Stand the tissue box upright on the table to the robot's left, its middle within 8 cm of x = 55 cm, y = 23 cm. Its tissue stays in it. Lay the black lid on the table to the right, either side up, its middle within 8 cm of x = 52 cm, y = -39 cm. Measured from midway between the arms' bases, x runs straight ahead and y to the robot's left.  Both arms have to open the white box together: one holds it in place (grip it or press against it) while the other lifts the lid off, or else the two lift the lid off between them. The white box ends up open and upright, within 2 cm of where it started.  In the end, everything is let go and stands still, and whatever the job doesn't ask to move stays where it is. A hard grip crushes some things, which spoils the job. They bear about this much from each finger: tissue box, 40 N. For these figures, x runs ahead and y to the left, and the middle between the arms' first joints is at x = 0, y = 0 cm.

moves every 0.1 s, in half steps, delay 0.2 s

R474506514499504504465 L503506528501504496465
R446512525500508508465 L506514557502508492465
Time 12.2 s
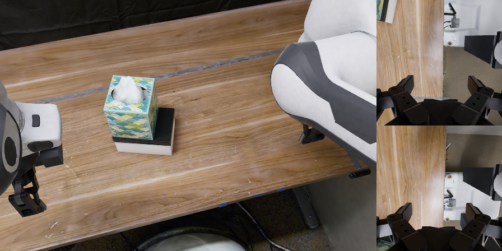C558 R557650343502600499527498404085e586562232 L435649308499600498526498404085e467563196

R450512524500506506468 L505514553500506492469
R455512521498506506477 L503514550498504491478
R450508524499508510486 L507508553503506490488
R431514534499508512495 L510514573503508488500
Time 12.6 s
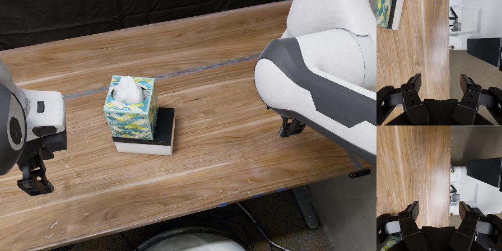C558 R548653347497600499523499403055e584559239 L435651317503600498522497402052e463559207

R455514523498506506500 L506516549500506494500
R461510521498506506500 L504510547500506494500
R450508524500508508500 L505506551502508492500
R431516534499510510500 L508516572501508488500
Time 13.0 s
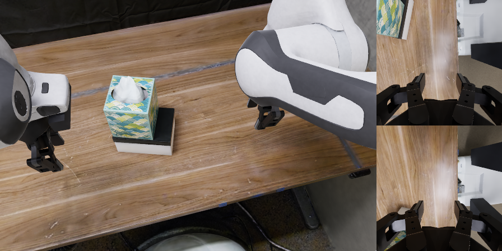C558 R538655352491600498518500402050e582557248 L437654328508600499517498401050e459556219

R455514521498506506500 L503518550500504492500
R459508520500506506500 L504510547502506492500
R450506524500508508500 L507506552502508492500
R430516531499510510500 L508516572501508490500
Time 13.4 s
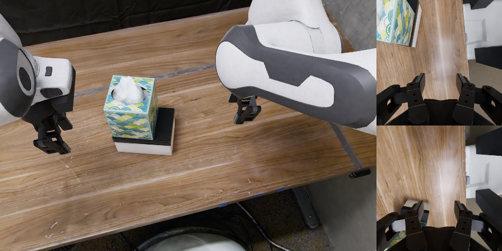C558 R528657357486599498513500401050e579556255 L438657339514599499512497401050e456555230

R455516523498506508500 L503518552500506494500
R461510523500506508500 L502510546500506492500
R452506525500508508500 L506506549503506490500
R431516534499508510500 L508516572501508488500
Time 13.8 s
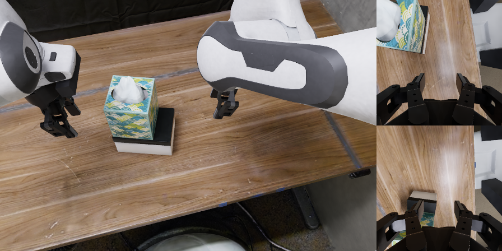C558 R518660362480598499508501400050e576555263 L439659350519598499507498400050e454556242

R453516521498506506500 L505518551500506494500
R459510520500506508500 L504510547500506494500
R455506521500508508500 L506504547502506492500
R443512526500508508500 L505512559501506490500
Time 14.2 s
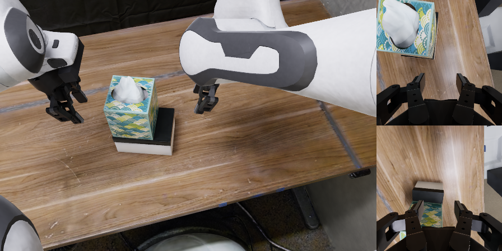C558 R507662367475597500503501400050e572555270 L441662361525597499502498400050e452558253

R453516523498506506500 L503520550500506492500
R478504513 L502504523
R483500510499502504500 L502498517501502496500
R481504509499502504500 L503502519499502496500
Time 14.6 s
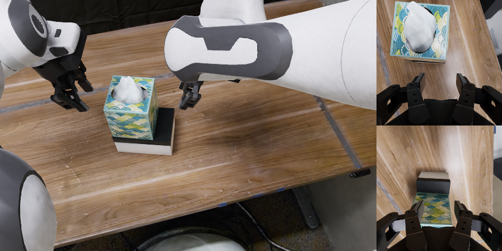C558 R498664371470595501498501400050e569556276 L442664370530595499498499400050e450562262

R476508512501504504500 L504508526
R479506509 L502508523499504498500
R484504506 L502504515
R486502507499502502500 L501502513501502496500
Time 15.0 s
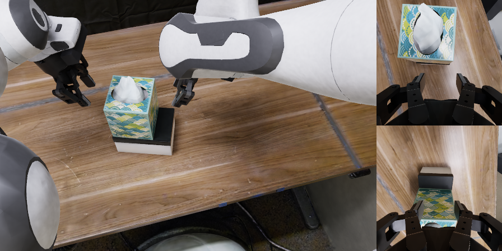C558 R495665373468595502496501400050e568557279 L442665374532595498496499400050e450563266

R485504509 L500504515
R485506509499502504500 L500504516
R486504505 L501504513499502498500
R495502505 L500502506
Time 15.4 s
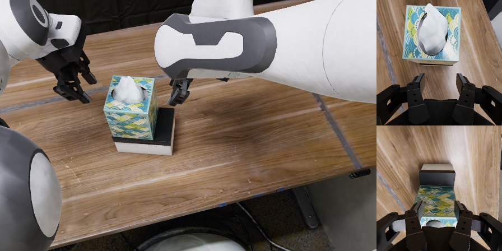C558 R491665374466594502495501400050e566557280 L442666377533594499495500400050e449565268

hold
hold
hold
hold
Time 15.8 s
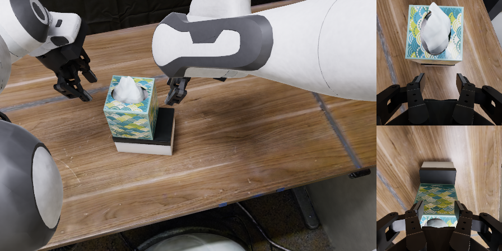C558 R491665375466594502495500400050e566558281 L442666378534594498494500400050e449566270

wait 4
R493520502500504500500 L503520505500502500500
R488540505 L504540509500504500500
R478556506500506500500 L510556515502504501500
R471556507 L514556516502504501500
R467536506 L521536508
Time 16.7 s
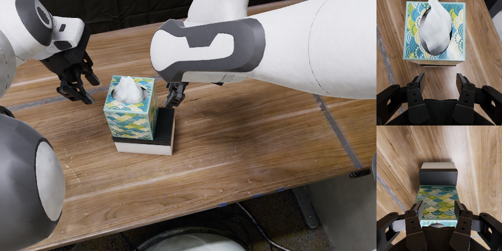C558 R489671376466594503493500400050e564559284 L443671379534594497492499400050e449567272

R466522503500502500500 L524524502
R466506503 L529508499
R466500503 L532502496
R478498505 L524496496
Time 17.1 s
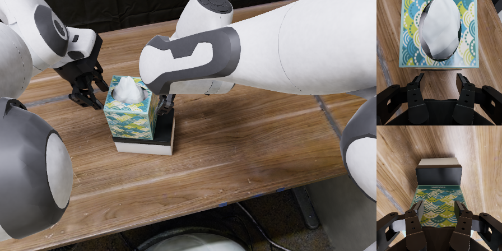C558 R483678376465594503491500400050e560561290 L448678381534594497491500400050e449569276

R483498502 L518496494
R485484500 L518482494
R485470500 L518472494
R485450500 L518452494
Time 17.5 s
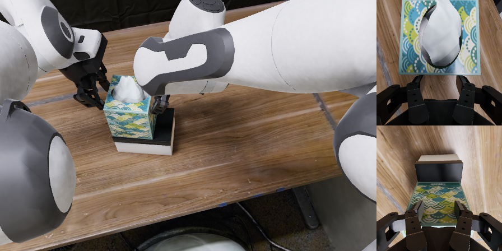C558 R481678377466594503491500400050e559562291 L449678381533594498491501400050e450569275

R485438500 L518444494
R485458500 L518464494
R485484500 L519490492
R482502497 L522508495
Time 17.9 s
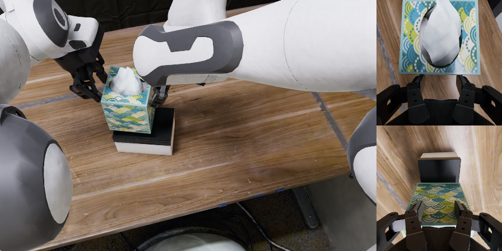C558 R481670377466594503491500400050e561560288 L449669381533594498491501400050e450567272

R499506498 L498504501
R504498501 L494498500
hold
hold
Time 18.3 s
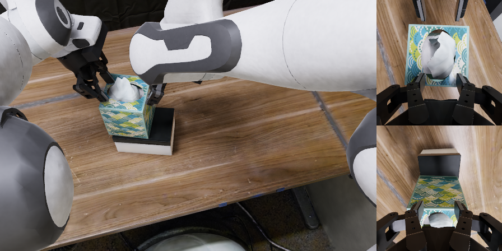C558 R479669377466594503490500400050e561560288 L451669380534594497491500400050e450567272

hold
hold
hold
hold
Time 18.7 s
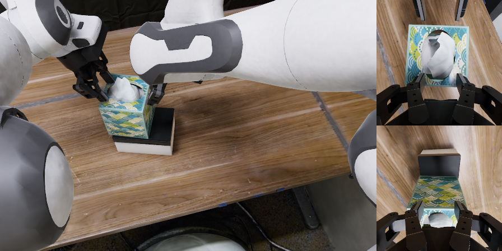C558 R479669377466594503490500400050e561560288 L452669380534594497491500400050e450567272

hold
R510500501500502500500 L478498505500502500500
R521498499 L459498508500504500500
R527508499500504500500 L443508512
R525518498 L446520515498504499500
R506540502 L477542510
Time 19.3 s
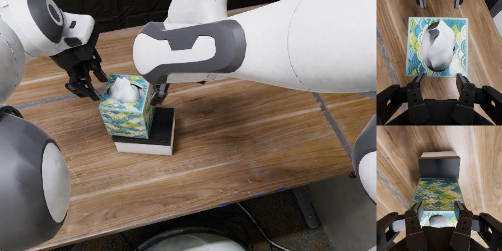C558 R482669377466594504489500401050e561560287 L446669381534594497490500401050e449567273

R493548504 L500546506
R484540504502502501500 L512538503
R482526504 L514526502
R481514503 L515518500
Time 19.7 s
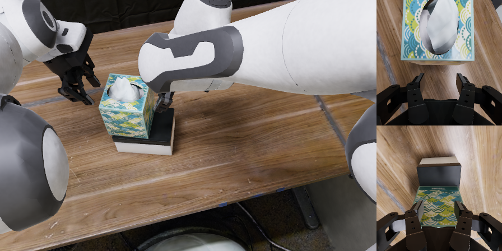C558 R483678377467594504488500401050e560561290 L442678382533594495488499401050e447570277

R482516504 L516518500
R482512506 L518510501
R484504506 L516502502
R482498506 L516498500
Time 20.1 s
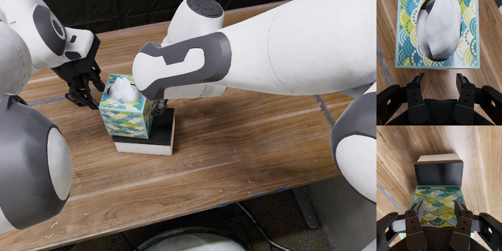C558 R480680377466594504488500401050e558562292 L445680382533594496488500401050e448571278

R484502504 L515500498
R482502504 L518500496
R485500502 L517500498
R482500504 L519500499
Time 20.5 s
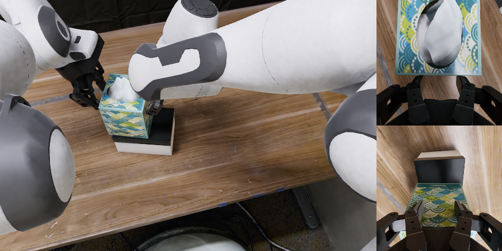C558 R478680377467594505488501401050e557563293 L446680382533594496488500401050e449571278

R481500503 L521500497
R481500503 L521500497
R481500503 L521500497
R481500503 L521500497
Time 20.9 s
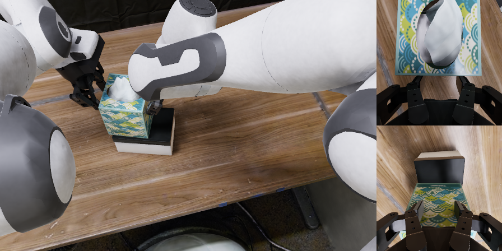C558 R478680377467594504488500401050e557563293 L446680382532595496489500401050e449570277

R481500503 L521500497
R481500503 L521500497
R481500503 L521500497
R481500503 L521500497
R481500503 L521500497
R481486503 L521486497
R481472503 L521472497
R481450503 L521450497
R481438501 L522442495
R481460501 L522464495
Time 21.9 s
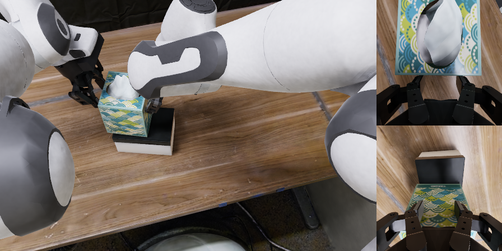C558 R478676378467594504488500401050e558562292 L446676382532595497489501401050e449569276

R481486501 L522492495
R481502503 L521508497
R480498505 L523504500
R482492506 L523498500
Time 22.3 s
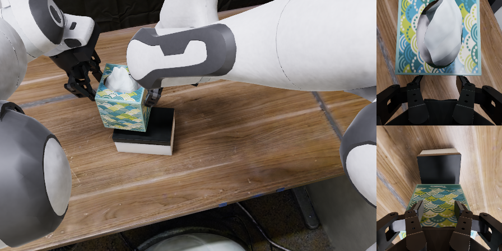C558 R478671377468595504488500401050e560561289 L446671382532595496489500401050e449568274

R482494504 L523498498
R483494502 L523498498
R481494501 L523498498
R454492494501498504500 L495498486
R427490487501496504500 L467496477499496496500
R434492491 L472496480499496496500
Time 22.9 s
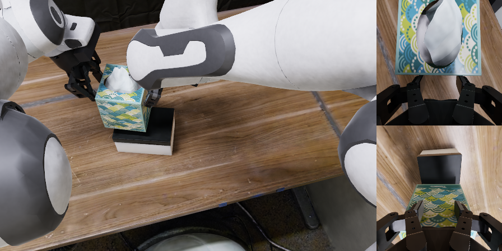C558 R477671377467594504489500401050e559561290 L445671382532595497489500401050e449568274

R438498492501496502500 L478498482499496496500
R440502492501496502500 L477504484499496496500
R413502485501494502500 L451506473499494496500
R408506482499494502500 L446510471499494496500
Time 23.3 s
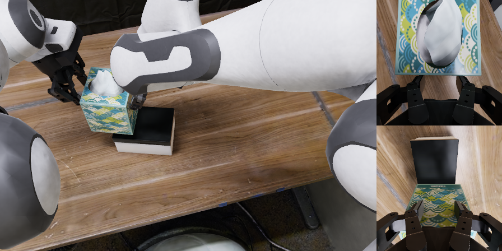C558 R468671375467594503492500400050e556563292 L436671378532595498492500400050e447567272

R419510487499494502500 L457512476499496496500
R423514488499494502500 L462516480499496496500
R419518487 L458524479499494496500
R419524485501496504500 L458530479500494494500
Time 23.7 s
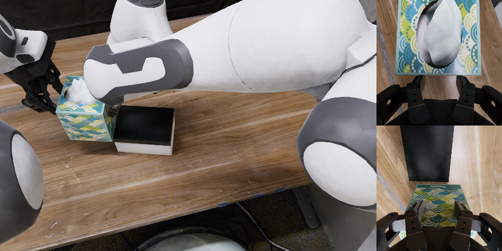C558 R452674371467595500498499400050e549567296 L420674372532595499497500400050e443567271

R423526488503494505500 L461532482500496494500
R426534491501496504500 L465538484501496496500
R428538489501496502500 L467544485501496496500
R432542490 L471548484499496496500
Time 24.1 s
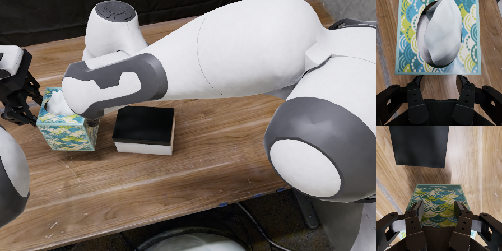C558 R441680367467594499501500400050e543572300 L409679368533595500501500400050e440568272

R444544493501498504500 L482552489
R455542496 L493548496
R465536501 L502544499501498496500
R467528500501498504500 L504534499
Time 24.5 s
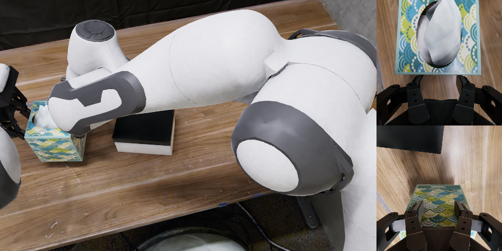C558 R432690365468595498504499400050e536579304 L400689364532595501504500400050e436571275

R468516498 L507524498
R475512500 L512520501
R479512501 L516520502
R479512501 L518518503
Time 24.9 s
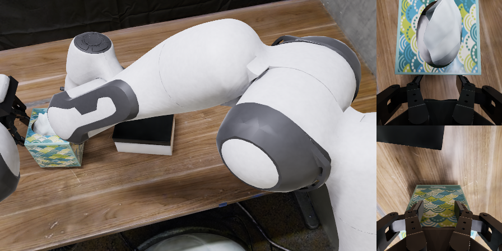C558 R429697365467595498505499400050e533583306 L397696363532595502505500400050e434574277

R479510501 L518518503
R479508501 L518516503
R481508501 L518516503
R479506501 L518514503
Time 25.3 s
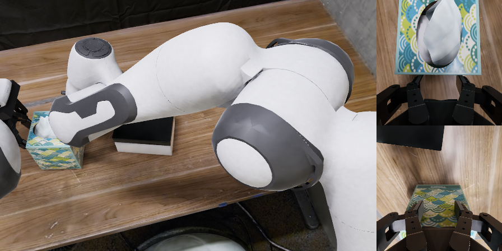C558 R429700364468595497505499400050e532585307 L397699363532595502505500400050e434575279

R481502501 L518508503
R483500502 L520506503
R485500502 L522504504
R485500502 L522504504
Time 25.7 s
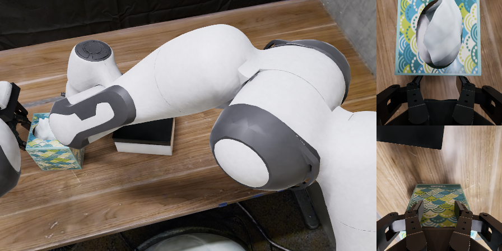C558 R428701364467594498505499400050e532585308 L396701363532595502505500400050e433576279

R485500502 L522504504
R485500502 L522504504
R485500502 L522504504
R485500502 L522504504
R499500502 L507504504
R514500504 L491504502
R534494505 L478476505
R548488505 L467448508
R536488503 L478448506
R532490502500502500500 L493450504498502499500
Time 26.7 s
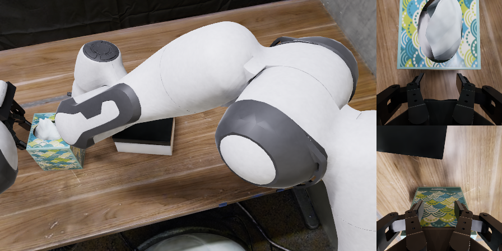C558 R432700365466594498505500400050e533583308 L393698364533594502505500400050e432576279

R534492503 L498450508499502502500
R548486506 L495428511499502504500
R535488507 L497444505
R530490504499502502500 L513458506
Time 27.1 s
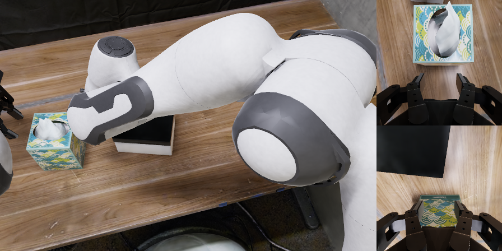C558 R440698366467594499504500400050e538579306 L391686365532595502504501400050e433574277

R537494501500504500500 L528460512499502502500
R552490507 L537436516499504504500
R536490505 L525452509
R528496503499502502500 L531478506500502500500
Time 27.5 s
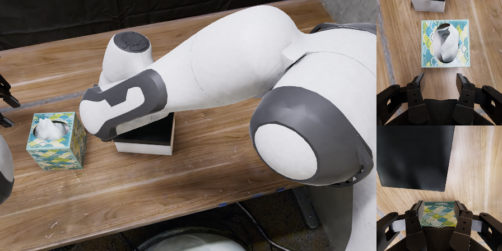C558 R450696368467595500502501400050e543575305 L395673368530595501502500400050e436570273

R534500503 L549492509500502500500
R552498507500504500500 L572478517501504502500
R537494508 L551478511
R529498501 L542494507499500504500
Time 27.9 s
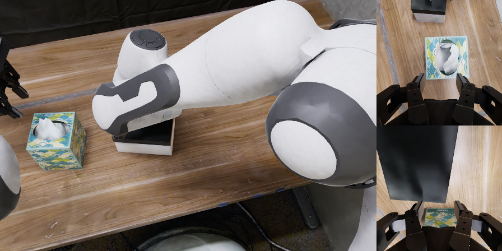C558 R457695369467595500501500400050e546572303 L403670369530595500501500400050e439568271

R535502501499502502500 L550506507499502502500
R554502508 L574502516501504504500
R537498508 L553496510
R528498503500502500500 L540508506
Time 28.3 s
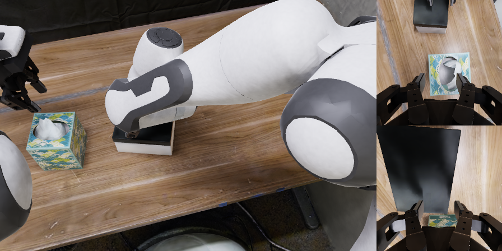C558 R465695370468595500499500400050e550570302 L415668372528596500499500400050e443566269

R534500503498504499500 L545520508499502502500
R554500508 L572526517
R537498508 L552516514501502504500
R530500504500502500500 L530528510
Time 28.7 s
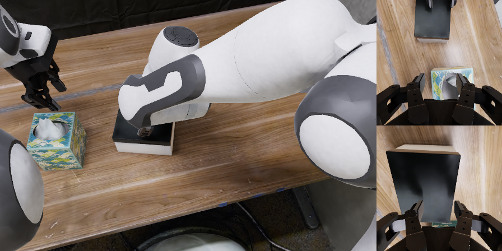C558 R473695371468595501498500400050e553568301 L426670374526597499497500400050e446565268

R533502500 L527544509499502504500
R552502507500504500500 L548560515
R537500508 L537540516
R531504506500502500500 L518538511501502502500
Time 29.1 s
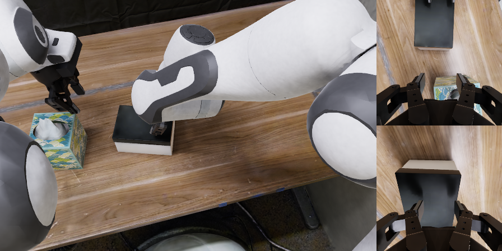C558 R483695373469595501496500400050e556566299 L437678376523597499496500400050e448566271

R532508502 L511546507
R544510507502504501500 L522562510499504502500
R537506508 L524556512499502502500
R514502502 L510522509
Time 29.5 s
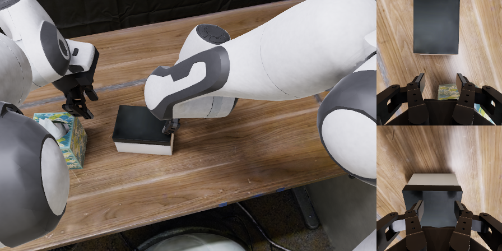C558 R489696374469595502494500400050e558565299 L440686377521598499494500400050e449568274

R510504501 L503514505
R511506505 L503520505499502502500
R517508505 L505528505
R513508506500502500500 L507524506
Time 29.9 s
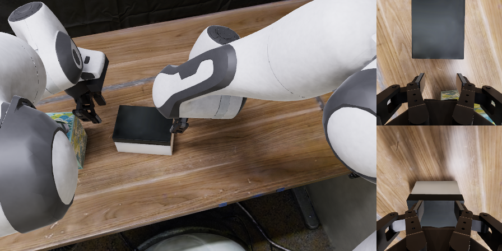C558 R494697374469595502494500400050e559565298 L442693379520598498493500400050e449571278

R508506502 L505516505
R507506504 L503512505
R509506504 L505516505
R509506504 L505518505502500501500
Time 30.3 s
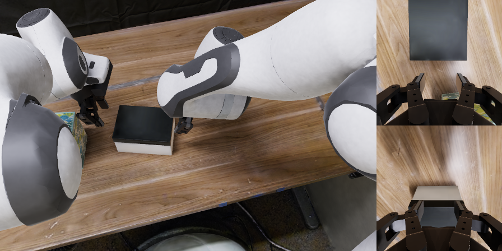C558 R496698375469595502493500400050e560565299 L443696379519598498493500400050e449572280

R507506504 L505514505
R501504502 L503508503
hold
hold
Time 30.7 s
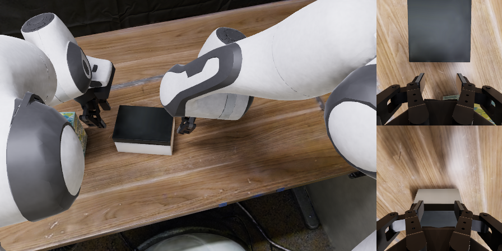C558 R497699375469595502493500400050e560565299 L444699379519598499493500400050e450573281

hold
hold
hold
hold
hold
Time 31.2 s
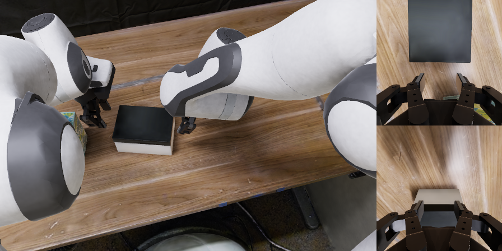C558 R497699375469595503493500400050e560565300 L444699380519598499493500400050e449574282

hold
R498516499 L504518499
R494534500 L509534498
R489540501 L513540499
R485530502 L515530498
R479508503 L521510499
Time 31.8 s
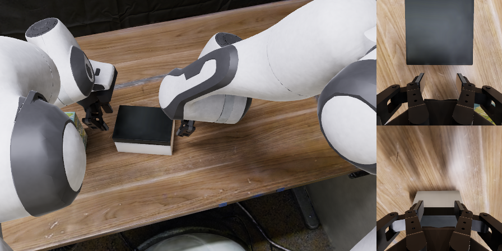C558 R497704375469595502493500400050e559567302 L445704379519598498493500400050e449575283

R473500501 L525502498
R481498501 L519498499
R483498502 L518496496
R484488500 L518488496
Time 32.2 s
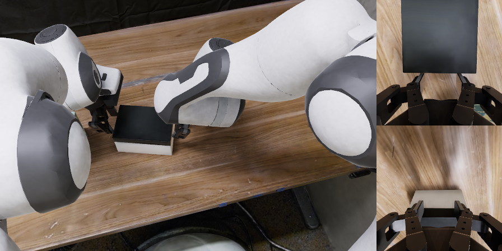C558 R494706376469595503493500400050e557569305 L448706380519598499493500400050e450576285

R484480500 L518480496
R485466500 L518468494
R486458498 L518462494
R486450498 L520454493
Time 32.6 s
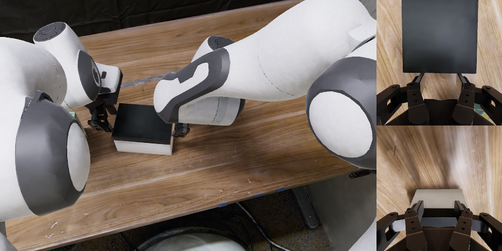C558 R494704376469595503493500400050e558568304 L448704380519598500493501400050e450575283

R485446496 L519450492
R486464496 L519470492
R486484496 L520490495
R486502498 L520508495
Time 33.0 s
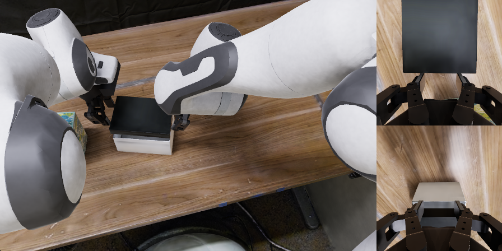C558 R493695376469595503493500400050e559565299 L447695380519598500493501400050e451572279

R485498500 L519504499
R483494502 L517498498
R484494500 L518498496
R484494500 L518500496
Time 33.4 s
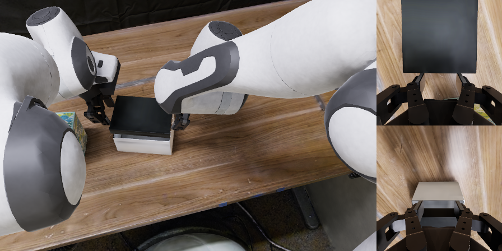C558 R494695376469595502493500400050e560564298 L448695379518598499493501400050e451571279

R485494500 L519500497
R515492506 L548498500
R543492509 L575496505
R545492510 L575496505498498499500
R539492510499498502500 L569500504
R537492510 L567502505
R557492513 L587502508
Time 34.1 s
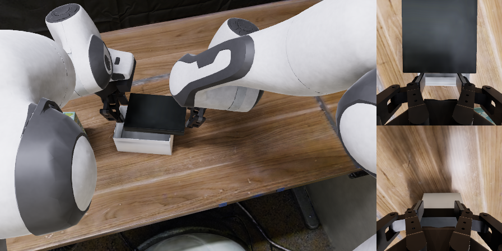C558 R504695378470595502493500400050e563563296 L458694381518598499494500400050e454572280

R541492509 L571502506
R531494508499498502500 L561502504498498499500
R537496510 L567504505
R562498514 L593504510
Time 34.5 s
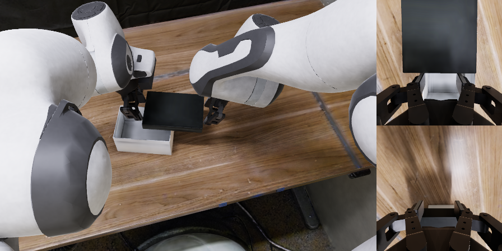C558 R515695380470595502494500400050e566562296 L469694383518598499494500400050e457572281

R543496509 L573502507
R529496508501498502500 L559504503501498498500
R535496509 L565506505
R560500514499498502500 L591508508
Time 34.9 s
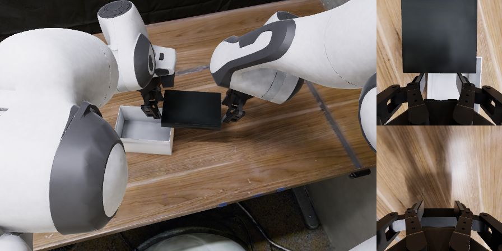C558 R528696382470595502495500400050e569562296 L481695385518598499495500400050e461574283

R543500509 L573506505
R530500510 L561504506498498499500
R534502511500498500500 L564506507
R560508514 L591510509
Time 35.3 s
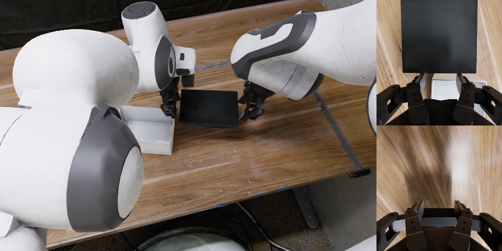C558 R539696384469595501496500400050e572562296 L493696386519598500496500400050e464576285

R543504509 L573508507
R530504510499498502500 L561508506500498500500
R534506513 L564508507
R559512513499496502500 L589514509501498498500
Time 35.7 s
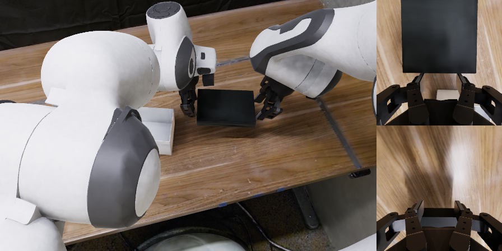C558 R551698387470595502497501400050e575563298 L505698389518598499497500400050e469580288

R541508509 L571510506
R528506510 L558512507
R532510511 L564512509500498500500
R559518513 L589518509
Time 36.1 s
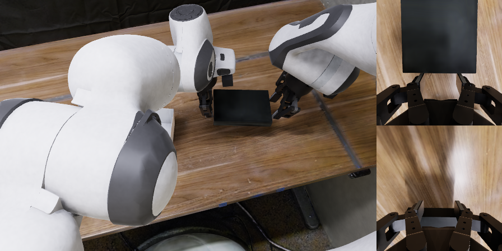C558 R563700389469595502498501400050e578564302 L517701390519598500498500400050e474584291

R541514509 L571514506
R528514510498498501500 L558514507
R530518512 L560518508500498500500
R555528512498496501500 L583528507
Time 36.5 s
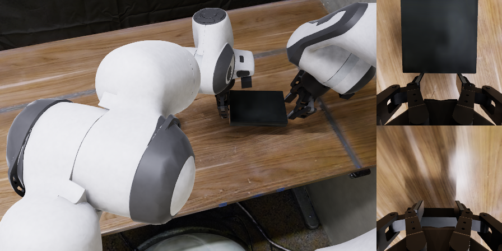C558 R575704391469595501499501400050e581566305 L528704392518598500499500400050e478589294

R539520508 L569522506
R522520510 L552524507501498498500
R516526508 L545526508
R528536505 L557534505
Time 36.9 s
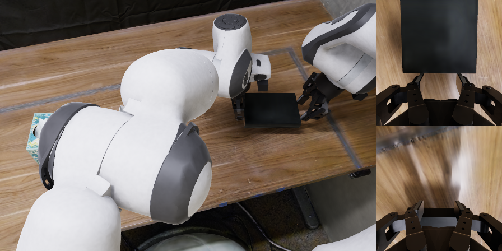C558 R586709394469595501500501400050e584570311 L539709394518598500500500400050e484597297

R524530504 L555528504
R507514506 L536512505
R493512504 L524510504
R491518502 L521514499
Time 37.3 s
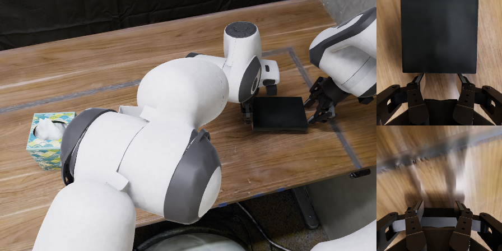C558 R593715395470595501500501400050e587574315 L547716395519598500501499400050e487603299

R494518500 L523518500
R491514502 L521514499
R489510501 L520510501
R489512501 L519510499
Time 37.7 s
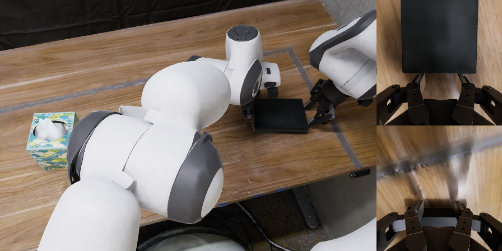C558 R594719395470595500500500400050e587575317 L548719395518598499501499400050e487606300

R489512501 L520510501
R489508501 L519506499
R487504501 L517502498
R487502501 L517502498
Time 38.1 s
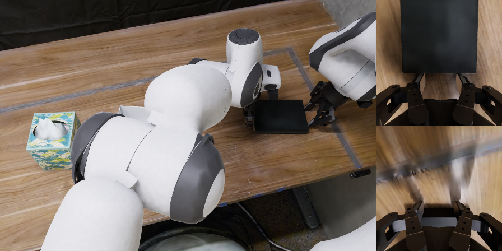C558 R595721395470595500500501400050e588577318 L549721395518598499501499400050e488607300

R487502501 L517502498
R487502501 L517502498
R488502499 L517502498
R488502499 L517502498
R488502499 L517500498
R486502498 L517500498
R506488500 L497488497
R527476501 L476476498
R539436500499498502535 L462436496501498498535
R544408497498498499535 L455408496500500500535
R524396494498498499532 L475398493500502500532
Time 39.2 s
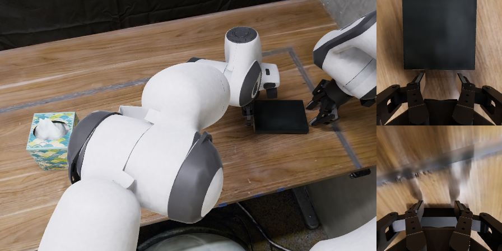C558 R598718396469595501500501400051e589575317 L546718395519598500501500400052e487605299

R514406495498500499524 L487408493499500502523
R506454493498500499515 L495456495499500502513
R503488495499500498507 L495490497
R499510496 L498510499
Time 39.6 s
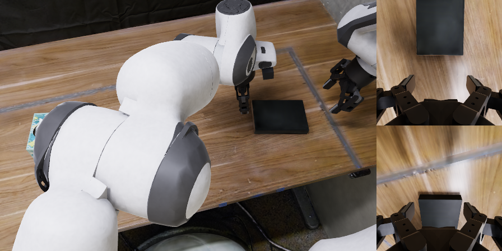C558 R603697396468595501501501400085e588568308 L541697395519598500501499400085e482593295

R501504498 L500506500
R502496499
R503496497
hold
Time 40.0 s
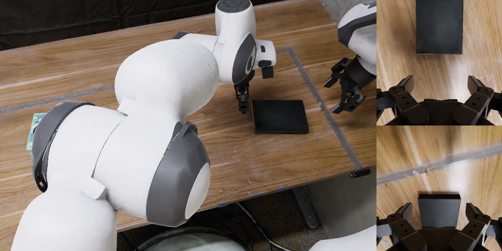C558 R603699396469595501501501400085e588568307 L541699395519598500501500400084e482593295

hold
hold
hold
hold
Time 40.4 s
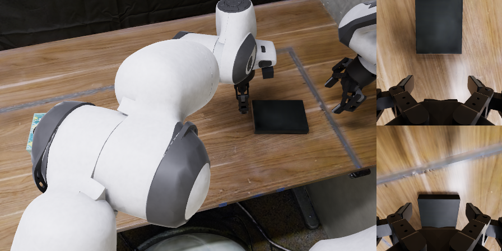C558 R603699395469595500501501400085e588568307 L541699395519598500501499400084e482593295

hold
hold
hold
hold
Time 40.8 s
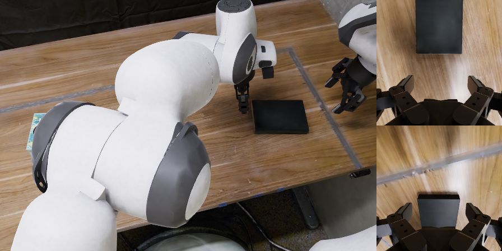C558 R603699395469595500501501400085e588568307 L541699395519598500501500400084e482593294

hold
hold
hold
hold
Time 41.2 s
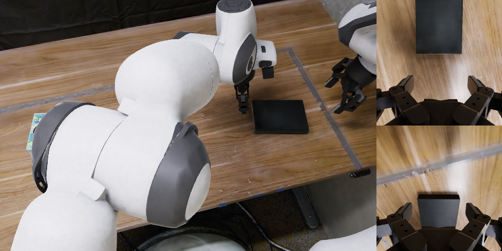C558 R603699395469595500501501400085e588568307 L541699395519598500501500400084e482593294

hold
hold
hold
hold
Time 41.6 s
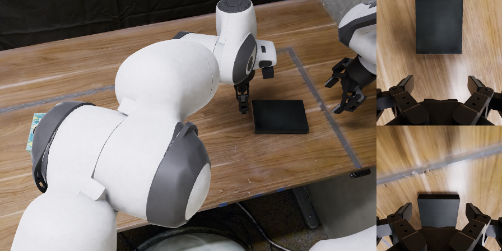C558 R603699395469595500501501400085e588568307 L541699395519598500501500400084e482593294

done
